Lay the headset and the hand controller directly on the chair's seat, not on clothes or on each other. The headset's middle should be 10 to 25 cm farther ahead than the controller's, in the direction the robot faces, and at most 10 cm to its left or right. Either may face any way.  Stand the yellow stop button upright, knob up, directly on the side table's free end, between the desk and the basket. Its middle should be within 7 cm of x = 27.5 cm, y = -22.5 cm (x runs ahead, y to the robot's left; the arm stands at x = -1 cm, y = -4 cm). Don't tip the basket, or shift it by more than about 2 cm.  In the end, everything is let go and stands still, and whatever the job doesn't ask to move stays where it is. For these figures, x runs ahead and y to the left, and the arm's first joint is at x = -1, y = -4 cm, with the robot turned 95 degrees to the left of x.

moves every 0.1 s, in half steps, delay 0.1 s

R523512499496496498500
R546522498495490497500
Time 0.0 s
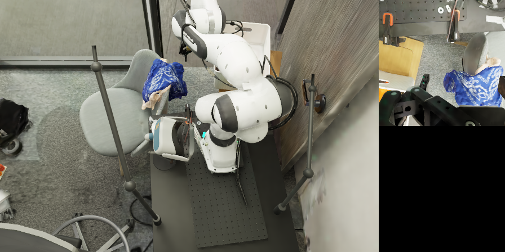C564 R507787467493599487401492494084e545697363

R592544497488480492500
R629560496482472489500
R659576494477468488500
R674586492473464487500
R678596491471462488500
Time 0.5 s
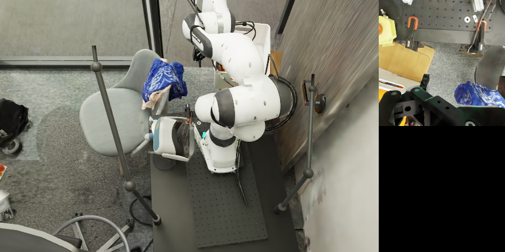C564 R525795466501598480402497481084e544696366

R675602494474462488500
R668612489475466490492
R661620485475468490492
R642618480479472491486
R623614480482476494493
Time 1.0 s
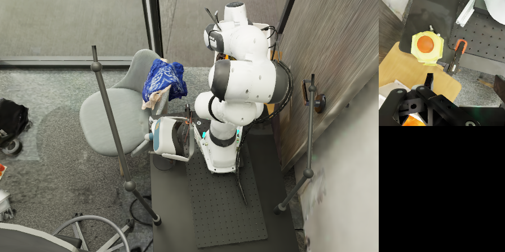C564 R557813462514594468408501462075e542690380

R593592485486482496491
R570572489490486498500
R544546499493490498500
R527526503496494498500
R517512507
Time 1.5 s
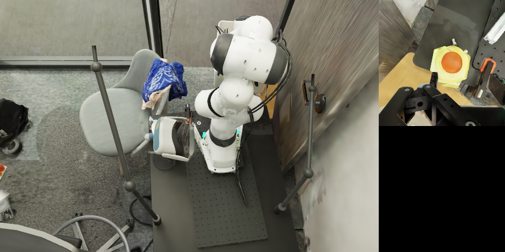C564 R570827459519591463411500454066e542687395

R515504508
R515502508
R514502509
R512502508
R510504505
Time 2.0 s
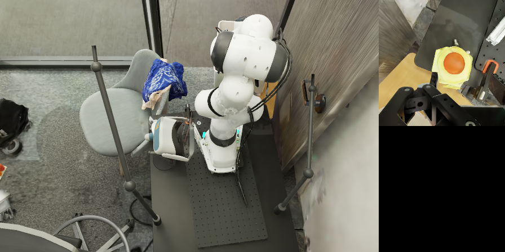C564 R571828459520591463412501453066e542687397

R505504503
R503502500
hold
hold
hold
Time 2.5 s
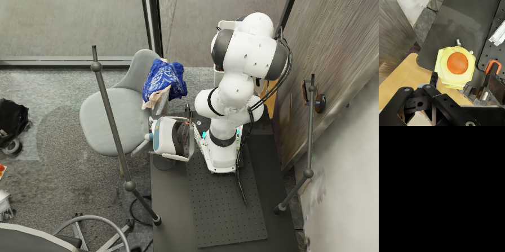C564 R572828460521590462412500453066e543687399

hold
R503518492
R507536483
R510556475
R509564468
R507564468
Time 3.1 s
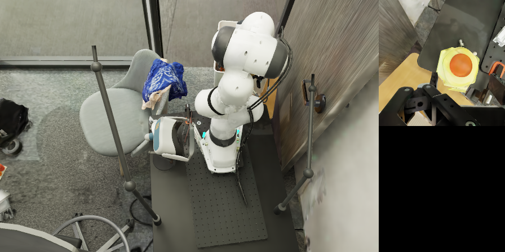C564 R574832458521591463412500452066e543687401

R502546477
R500538482
R498532486
R500530484
R500528484
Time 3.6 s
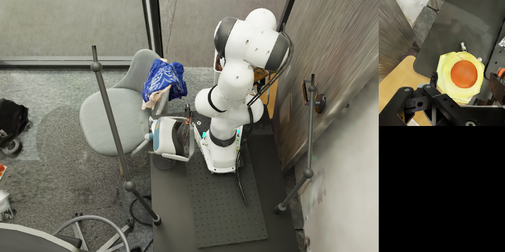C564 R576840455520590462413499451066e545687409

R497520487
R495518488
R496518490
R497520487
R497522487
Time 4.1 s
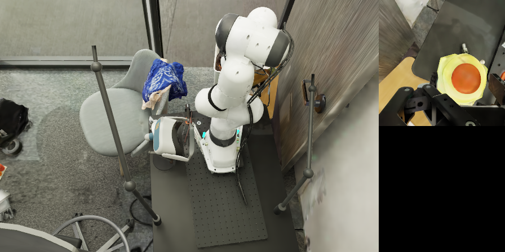C564 R577843454520590462413499451066e546687412

R495518488
R495512491
R493508492502506499460
R495504494503506497460
R493504495503504497460
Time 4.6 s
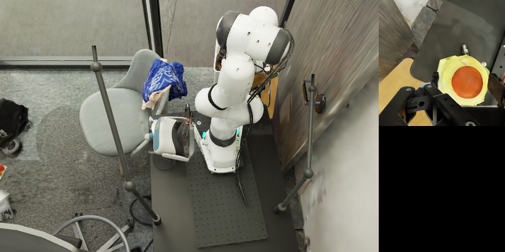C564 R577845453520590462413499451059e547688415

R493504495503504497460
R493502495502504499460
R495502497502504499460
R495500497500502500461
R496500498501502502461
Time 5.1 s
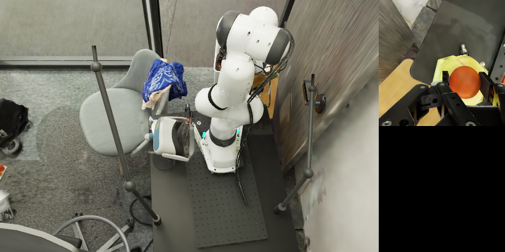C564 R577846453520590462412500452040e547688415

R496500498
R496500498
hold
hold
hold
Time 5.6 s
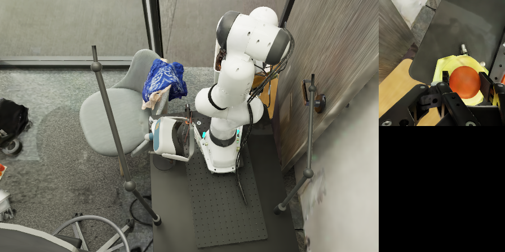C564 R576846452520591463412500453040e547688414

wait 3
R497478508500498500490
R496458517
R495452525500486500490
R495450531500474500490
R495458536497454500490
R493468538496440498490
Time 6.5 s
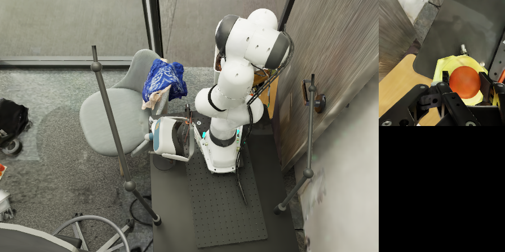C564 R576842455521592466414500449040e546687410

R495474544495426497490
R498478549495416494490
R497482555498410494490
R497482561499408496490
R496484562499408496490
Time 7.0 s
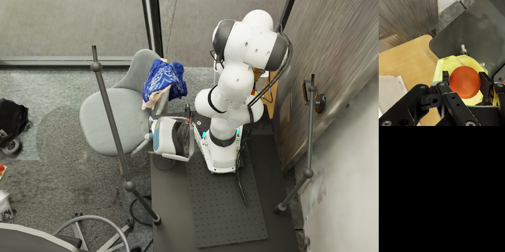C564 R574840462534591477444500417040e544687407

R496482562499406496490
R494482563499406496490
R496482562499408496490
R499482557500418497490
R502484551500428497490
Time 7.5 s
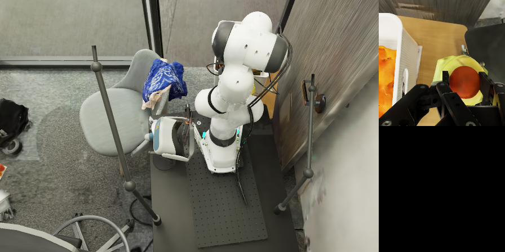C564 R572840472541591498495500400040e544687405

R508500540500444497490
R510518533500458497490
R513546524499472496490
R511572519497484497490
R511600522499492498490
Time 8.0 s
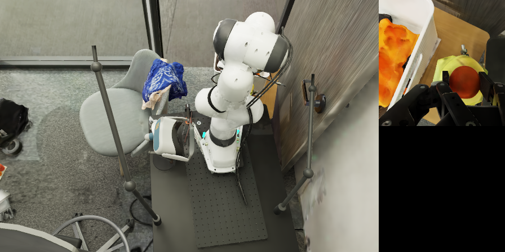C564 R571841475541591511524501403040e545687409

R512620526
R512632529
R509640529
R503622534
R499602535
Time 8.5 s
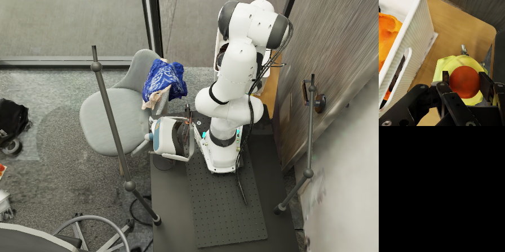C564 R573858474541590511525501403040e549693434

R499578535
R503558534
R506536534
R508522533503496497490
R509512532505496496490
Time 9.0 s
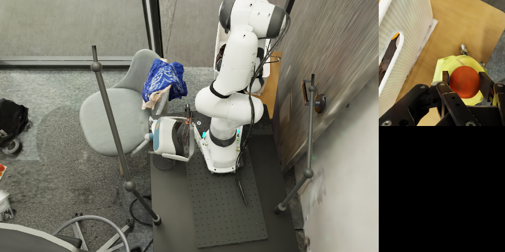C564 R571870474539591509524499403040e551702449

R509508532505496496490
R508506530505496496490
R506506529505496496490
R505506524505496496490
R505506515
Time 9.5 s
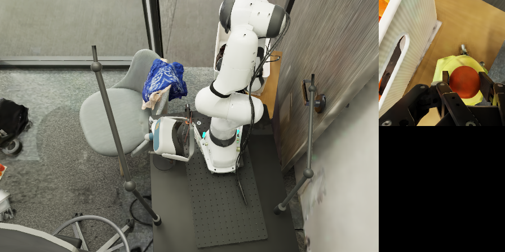C564 R572871477540591510525499403040e551703451

R504504507
hold
hold
hold
R503498500500500500515
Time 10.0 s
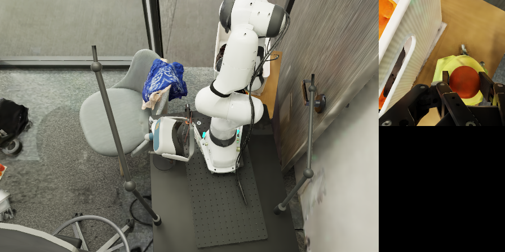C564 R572871478541591511526500404040e551704452

R502498499500500500515
R502498499500500500515
R500500497500500500509
R497500497
R497500497
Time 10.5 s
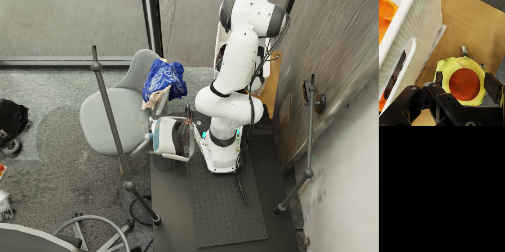C564 R573871478541590512526500404054e552704451

R497500497
R497500497
R497500497
R497500497
R497500497
R497500497
R495476497
R492450497
R483410496500504500500
R475372495500508500500
R464358495506522500500
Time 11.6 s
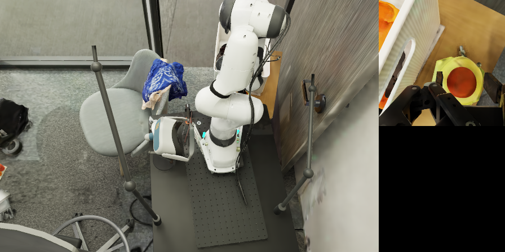C564 R572868478542590510524499403054e550701447

R452358491510534499500
R442360485514550498500
R438362477515560493500
R428366475515568493500
R421370470515572493500
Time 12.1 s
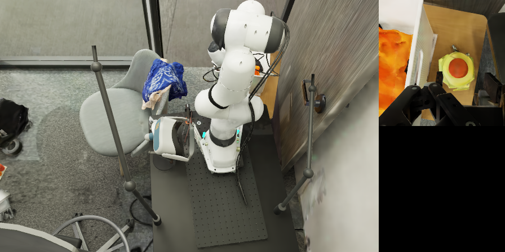C564 R564846478545589502493506400054e543689420

R415384466516574494500
R411398461517576496500
R404418456517580496500
R397430457517582496500
R391438460516582497500
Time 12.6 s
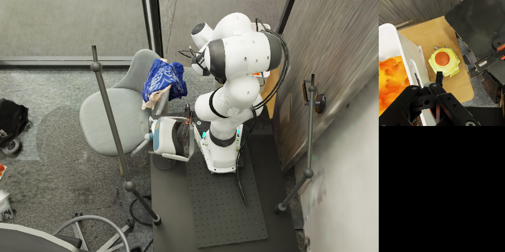C564 R549827473548587489448518417054e539686398

R387442461516582497500
R385444459513582497500
R385446456513584497500
R390452452509584495500
R393458447506584492500
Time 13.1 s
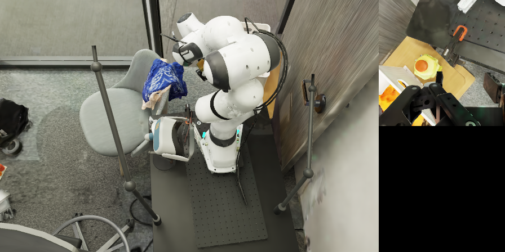C564 R531818466543587476415530457054e537687393

R404468438499584490500
R410476433494582487500
R416488427490582485500
R419496425486582483500
R422500422483582483500
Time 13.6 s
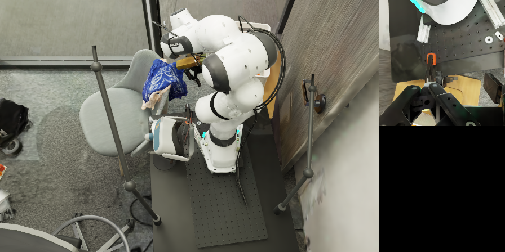C564 R518813454534585459408540506054e536687393

R423500424480584483500
R425500425480584483495
R426498427480584483495
R426498427481584484495
R429498424481582484500
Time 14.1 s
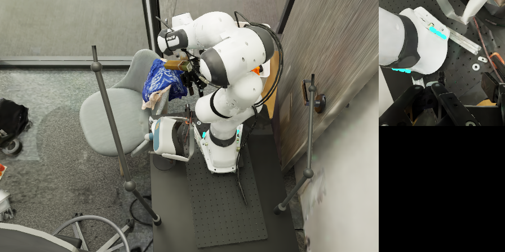C564 R507815440518577439429553546049e534687397

R436498429484576488500
R442496436485568489500
R452492451491552492500
R461490465495540497500
R470488478498526501500
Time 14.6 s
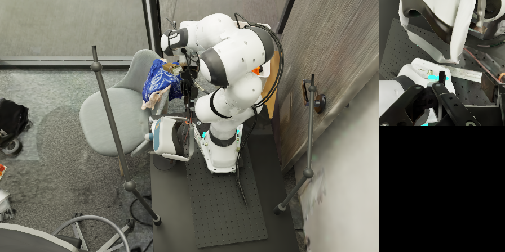C564 R499816429499570429459565565048e534687397

R477488488500516506500
R479488494501510507500
R480490496501508507500
R479490497499508508500
R479490497499506508500
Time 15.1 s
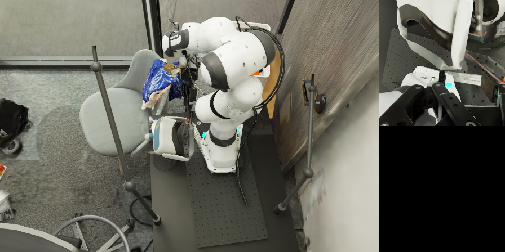C564 R498816427496570429465565567048e535687394

R485492497500504506500
R490492498
R496494498
hold
hold
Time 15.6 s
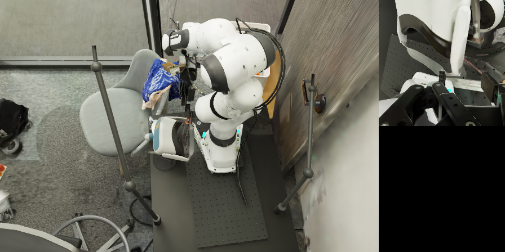C564 R495815427492570429466565568048e535687392

hold
hold
hold
R501518483
R502534469
R500548457
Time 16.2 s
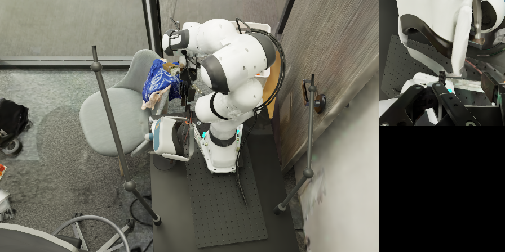C564 R495815426492570429465565568048e535687392

R499554459
R498546470
R496542474
R493538480
R491536481
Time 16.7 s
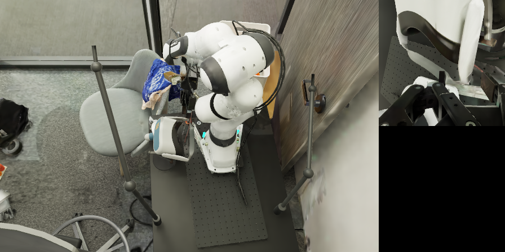C564 R496821419491569428466566567048e534687392

R493534482
R493532485
R492530488
R492530488
R492530488
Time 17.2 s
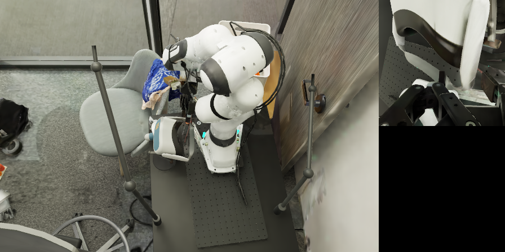C564 R496824415491569428466565567048e534687392

R494528490
R493522492
R495518497
R494516500503496500460
R493516501503496500460
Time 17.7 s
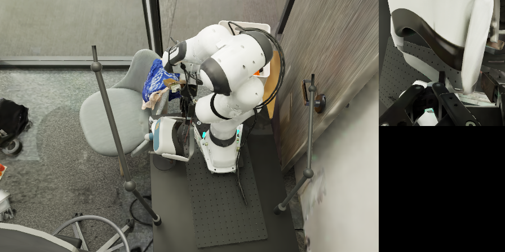C564 R496826414491569428466565567046e534687392

R493516501503496500460
R494514500502498499464
R497508497500498500473
R499504496497500500477
R499504496497500500477
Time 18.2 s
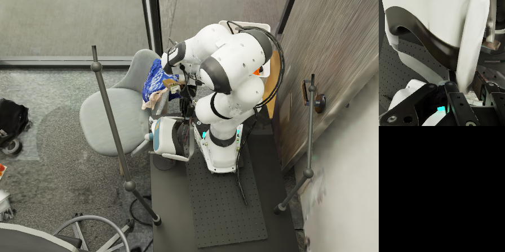C564 R495828414492571430464564568023e534687393

R499504496497500500477
R499504496
R499504496
R499504496
R499504496
R499504496
R499504496
R499504496
R499504496
R499504496
R499504496
R499504496
R499504496
R496478498
R491454502
R476420518497494500490
R459388535497490500490
R434378570497478497490
R418380600499466496490
R398392620499454493490
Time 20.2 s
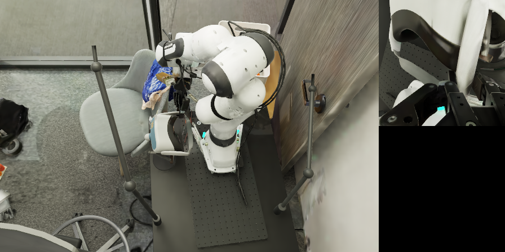C564 R488818420495572430458562566023e534687392

R380404628495446488490
R363430629496438483490
R352452628497432476490
R348480621502426472490
R349498613507426468490
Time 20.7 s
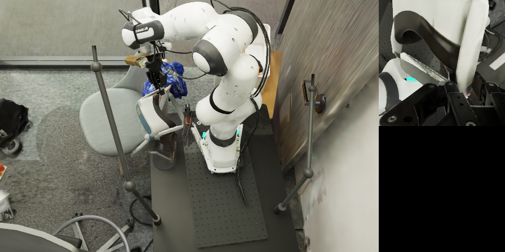C564 R466805440523577440437559551023e524689413

R352512607512426465490
R355516607517426464490
R358520602519426467490
R360522598520426472490
R366526587519426476490
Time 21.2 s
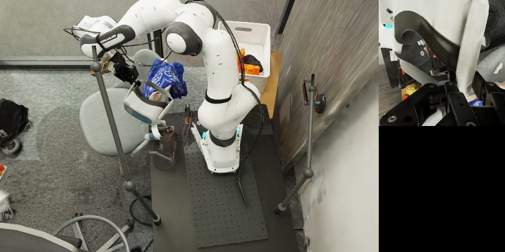C564 R439813454558576471426564521023e499706439

R372526582516424478490
R382530571511422482490
R388532566509422486490
R392532559508420488490
R394528558508420491490
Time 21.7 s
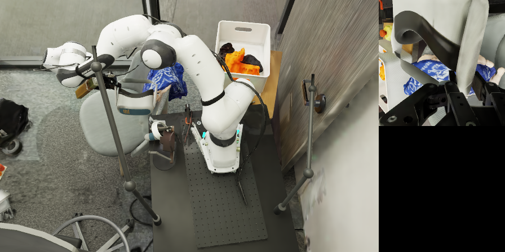C564 R414828460567573511428568487023e476728439

R391530557508418493490
R389534559507416496490
R396544561509416498490
R406554563510416499490
R420570564511414501490
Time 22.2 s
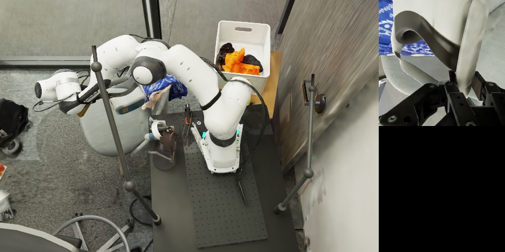C564 R394845461551574544444567451023e466740432

R433584566513414502490
R450600567513412502490
R460612567514412504490
R467622566512412505490
R468626564512412505490
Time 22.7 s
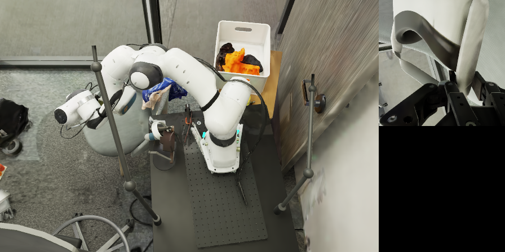C564 R383874463517577562474564428023e464748433

R468612564511420506490
R466596561512430508490
R463558558514448509490
R459528557515462511490
R452490555515476511490
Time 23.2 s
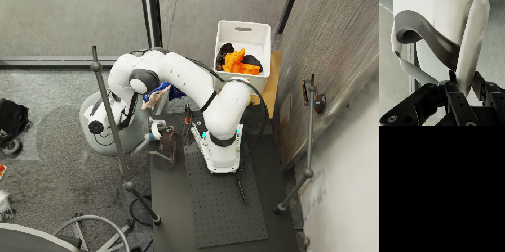C564 R384904464486579560507562422023e463759436

R449464555515486511490
R449448555516492510490
R453444556516496510490
R458444555516496510490
R461446555515496508490
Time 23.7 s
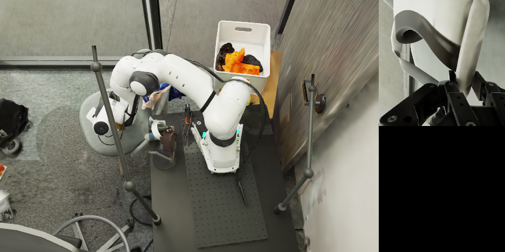C564 R382908465481578559511562422023e463763437

R468452549514498507490
R480462535511498504490
R492474518507500502490
R501488504
R507498496
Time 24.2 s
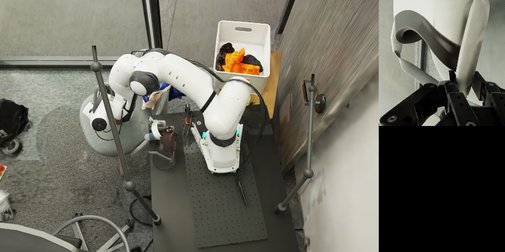C564 R376901472477574563511567426023e463762436

R510502496
R511504498
R511502501
R507500502
R504498502
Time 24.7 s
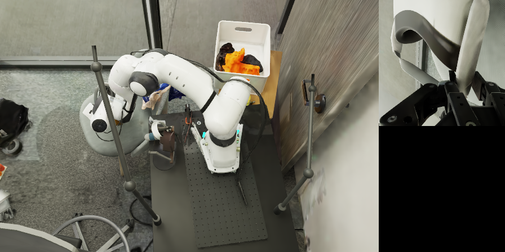C564 R377902471478573564511567427023e463761436

hold
hold
hold
hold
hold
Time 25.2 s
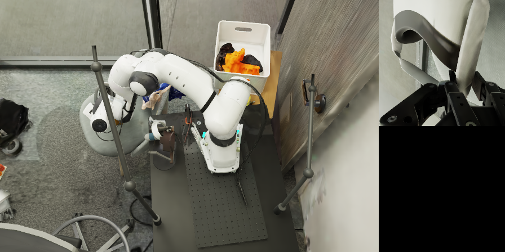C564 R377901471478573564510567427023e463761436

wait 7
R499524498502498499490
R499548498503496497490
R500584500506494495490
R498616501509490492490
R491620505510490494490
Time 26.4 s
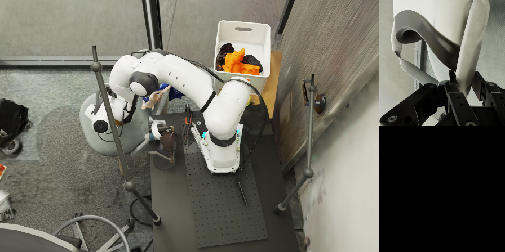C564 R380905471479574564512567427023e463764436

R484610506512490495490
R478586506510492496490
R474564507509492498490
R472540508507494499490
R475526508507494499490
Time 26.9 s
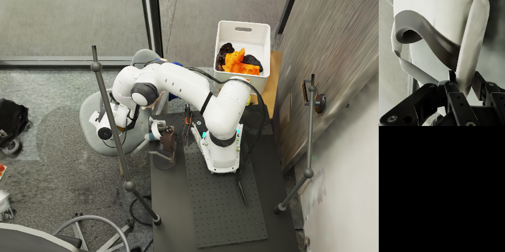C564 R381920471480573565514568428023e462778434

R480518507507494499490
R483514504507494499490
R485514505506494498490
R487516503506494498490
R487514503504496499490
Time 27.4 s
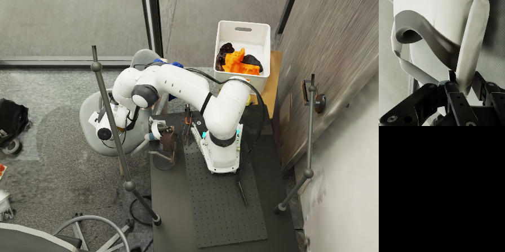C564 R380921471479573565515569429023e462780433

R490510504
R491504505
R495500504
hold
hold
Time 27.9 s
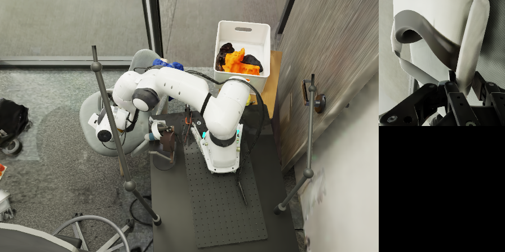C564 R378923472478571567516570431023e463784432

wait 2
R502506499
R502512499
R502510499
R502516499
R503522497
R503522497
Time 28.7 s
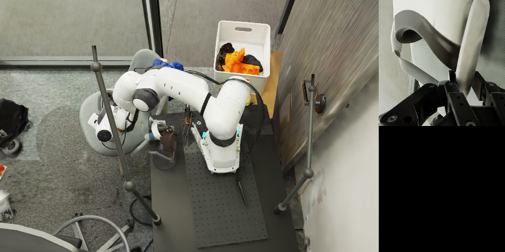C564 R378923472478571567516571431023e463784432

R505522496
R506522495
R500500500500500500490
hold
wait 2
R500500500500500500527
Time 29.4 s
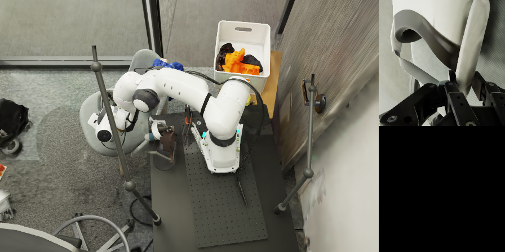C564 R377923472478571567517571431023e463785432

R500500500500500500527
R500500500500500500527
R502502496498500501519
R503504492497500500511
R505506493
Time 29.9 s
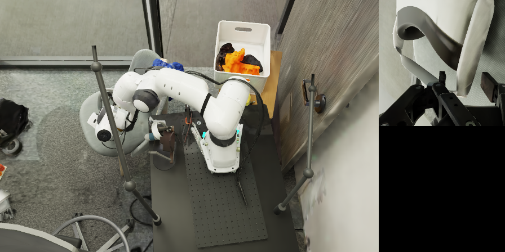C564 R377923473477570568517572432049e463785431

R506506495
R506506495
R506504495
R505504496
R503502497
hold
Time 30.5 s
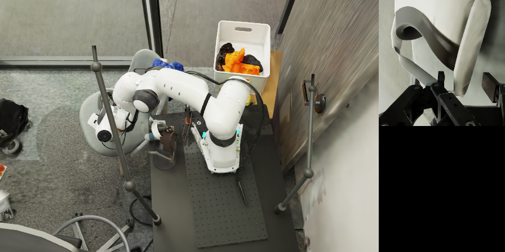C564 R377923473477570568517571432050e463785431

hold
R507484483
R512466468
R519438452497502500500
R520410438497502500500
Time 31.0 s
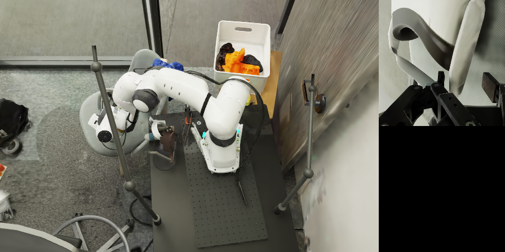C564 R378923471477571567518570431050e462782431

R521368439489506496500
R525336444481508493500
R540310449470510487500
R555296450457510481500
R578300453444510475500
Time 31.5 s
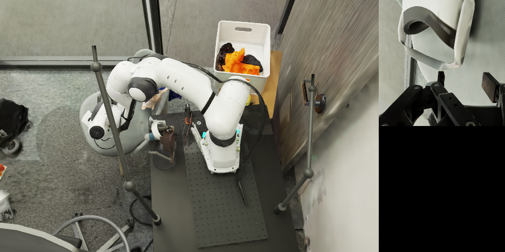C564 R378903460482579559514561422050e463761433

R594308456434510473500
R605320454428508472500
R608330451425508472500
R607338447427508474500
R606344445428506472500
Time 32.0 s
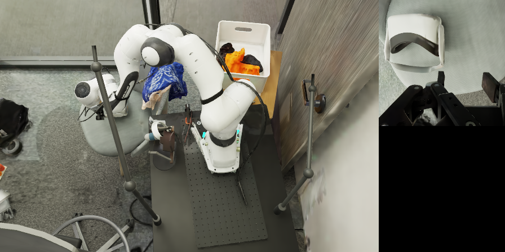C564 R389871453500598519509519402050e479733448

R612356440428506472500
R615368434427506471500
R628390428427506471500
R637410426425506472500
R653434420427506474500
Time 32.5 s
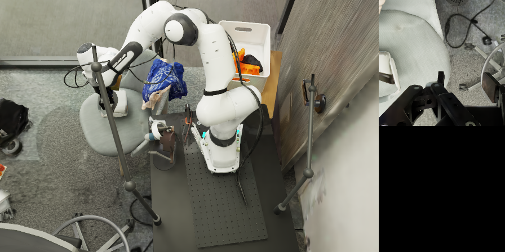C564 R407847443514594470497471404050e500722459

R665452415425508475500
R667468411428508478500
R664478405429506479500
R644492407444504485508
R626502407460500490508
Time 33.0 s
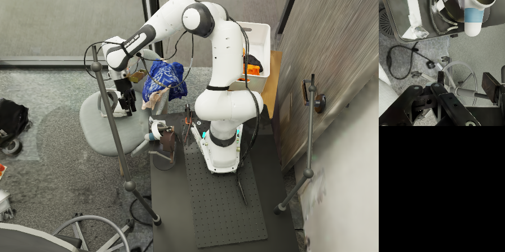C564 R435841431522570432481435427051e515722467

R595506420475496495510
R570504434486494499500
R540498457494494502500
R522494473497494503500
R511488485500494503500
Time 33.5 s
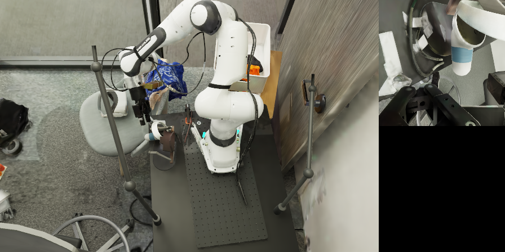C564 R450845420524558422477426437062e523724471

R508486491500494503500
R508486493500494503500
R509488492500494503500
R510490494
R510492496
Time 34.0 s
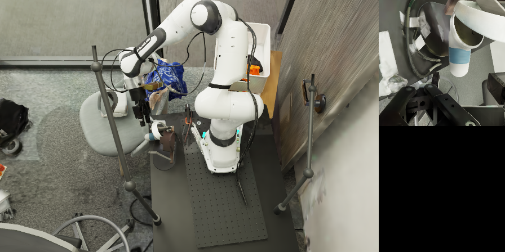C564 R450844418524558422478425437062e523724471

R510494502
R508496503
R507498505
R504498502
hold
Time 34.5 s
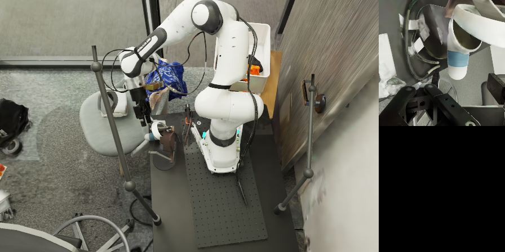C564 R451843418524559423479425437062e524723470

hold
hold
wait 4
R503512485500504500500
R508524469501506502500
R510536454503508500500
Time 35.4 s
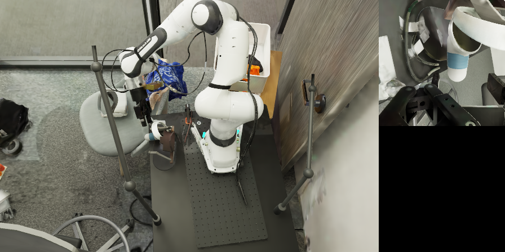C564 R452843417525559423479425437062e524723470

R509542450503508500500
R507538459503508500500
R502538466503508500500
R498536470503508500500
R496536471503506500500
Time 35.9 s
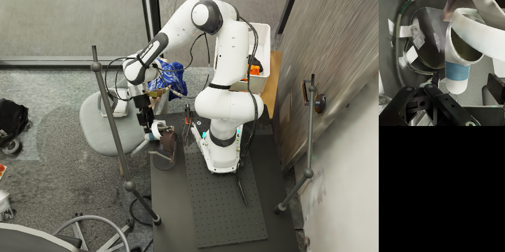C564 R454847411524559423479425437062e524723470

R495534473502506499500
R493532474502506499500
R492532475502506499500
R492532475502506499500
R492532475502506499500
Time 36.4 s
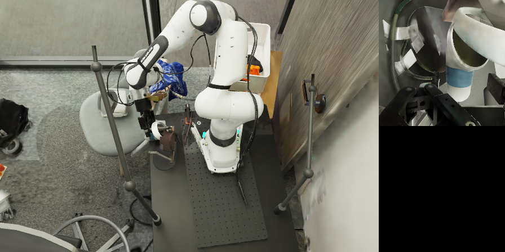C564 R456849408524559423479426436062e522723470

R490528479502506499500
R490524485502506499500
R490522488502506499460
R489520491502506499460
R489520491502506499460
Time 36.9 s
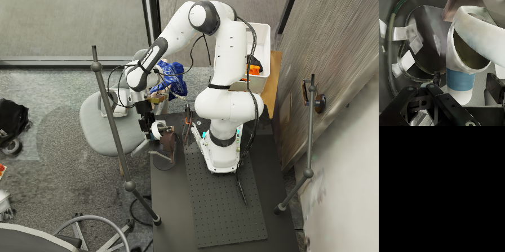C564 R456851406524559423479426436055e522724470

R488520489502506499460
R491518489502506499460
R492514491500504500464
R492514491500504500464
R492514491500504500464
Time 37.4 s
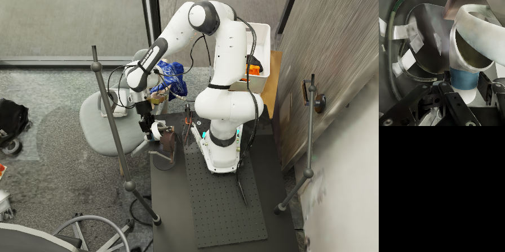C564 R456851406523560423478426436036e521724470

R492514491
R492514491
R492514491
R492514491
R492514491
R492514491
R492514491
R492514491
R492514491
R492514491
R492514491
R492514491
R488498492
R485480495
R465466488
R445452482
R414442480503502500490
R392440482507500502490
R375462508520494504490
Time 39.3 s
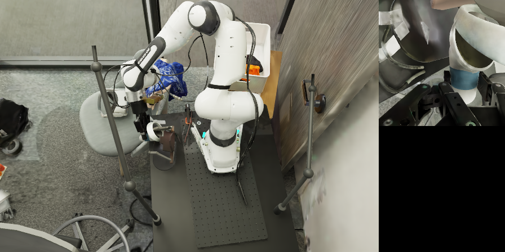C564 R449847404521560423479426436036e519723469

R366480532531490508490
R352504565546484513490
R345524592558480518490
R342550611567478522490
R341566616568478523490
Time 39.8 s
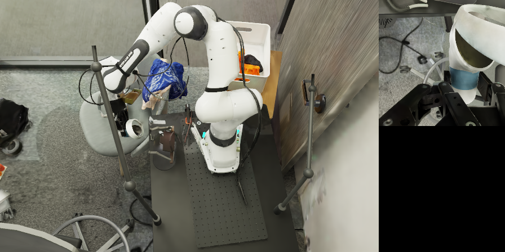C564 R423847410519577439490440421036e504723462

R354588616564480522490
R364608612558482518490
R378630606550484518490
R387650598543488516490
R391664594540488516490
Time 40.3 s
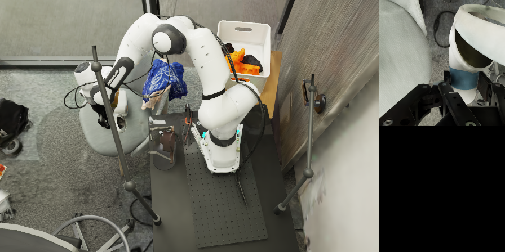C564 R399863428513596474508473404036e485728452

R393672593537490515490
R397678586534490515490
R401680581533492514490
R417688564526494512490
R431696552521496509490
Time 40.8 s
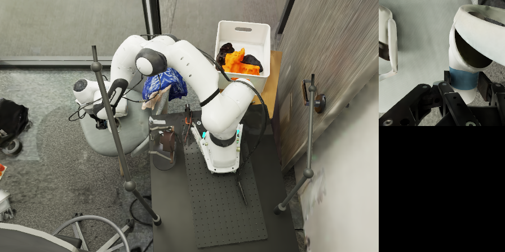C564 R385893442506600495516494401036e470750445

R449686536514498507490
R460674530509500508490
R465636527507500508490
R468602528505498506490
R470568529505496506490
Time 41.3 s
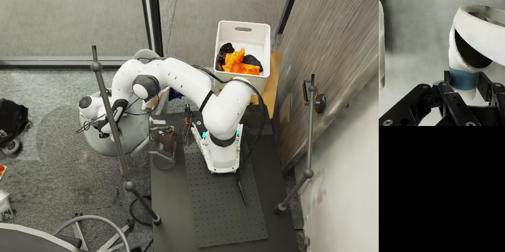C564 R382923444505600500516500401036e465778439

R471548528507496505490
R476528524505498503490
R481516521
R486508520
R489504520
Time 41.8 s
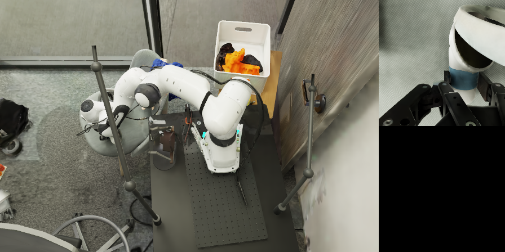C564 R379931445503600502516501401036e465788436

R493504519
R494504518
R497504515
R499504508
R498502504
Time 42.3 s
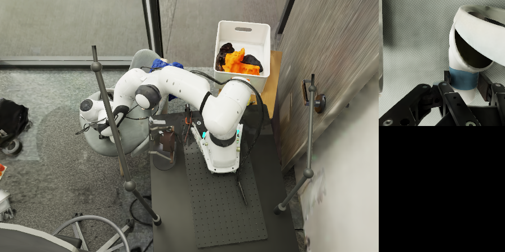C564 R378931447503600503517502401036e466790436

R500502500
hold
hold
R502500499500500500518
R502500499500500500518
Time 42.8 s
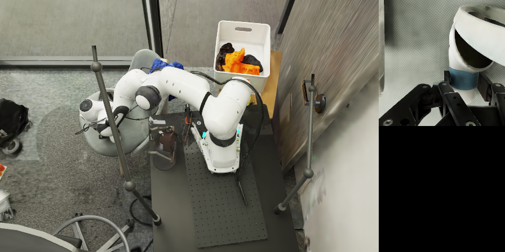C564 R378931447503600503517503402036e466790435

R502500499500500500519
R503500500500500500512
hold
hold
hold
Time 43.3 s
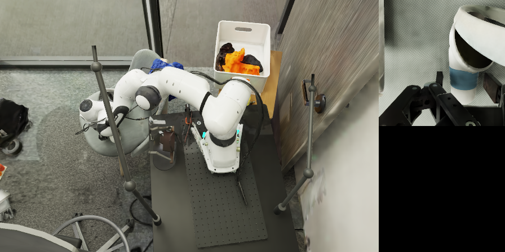C564 R378931447503600503518503402054e465789435

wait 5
R500478497
R500456497
R500420497
R503388500
R513354502
R524334503
R534338502
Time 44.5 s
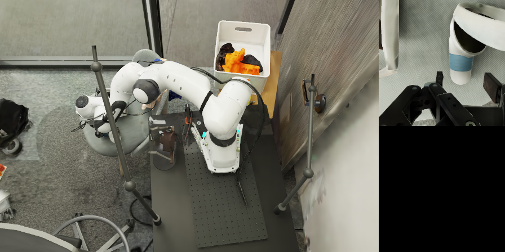C564 R375918447502600504519503402054e464778437

R540350497
R542382490
R539412484496504498500
R532446482494504500500
R524470482494504500500
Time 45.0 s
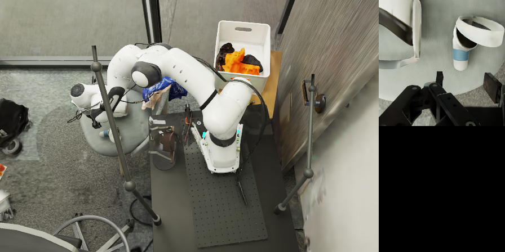C564 R378897449503600505519505402054e466756441

R517482483494504500500
R511488485494504500500
R507488486494504502500
R505488488494504502500
R504488489496504501500
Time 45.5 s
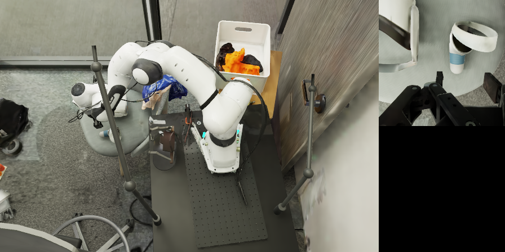C564 R380895448504600504519504402054e467753442

R502490493
R500494497
hold
hold
hold
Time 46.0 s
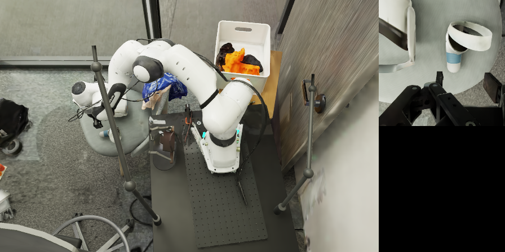C564 R381893447503600503518502402054e468752443

hold
hold
hold
hold
hold
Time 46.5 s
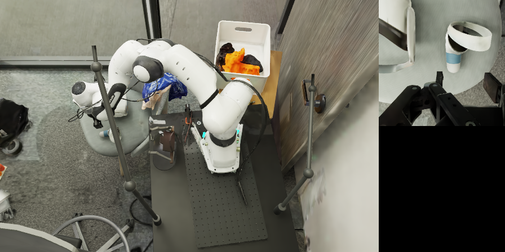C564 R381893447503600503518502402054e468752443

hold
hold
hold
hold
hold
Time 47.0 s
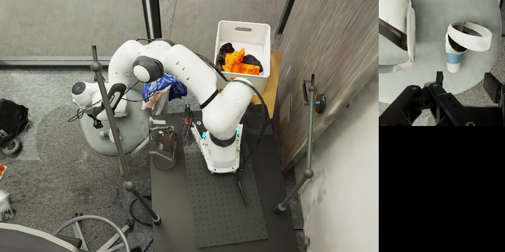C564 R381893447503600503518502402054e468752443

hold
hold
hold
hold
hold
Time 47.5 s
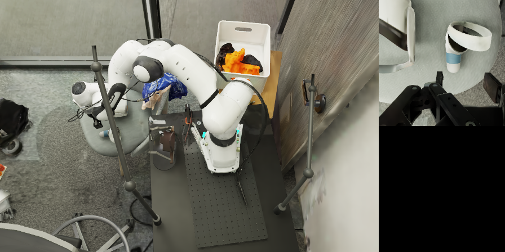C564 R381893447503600503518502402054e468752443

done
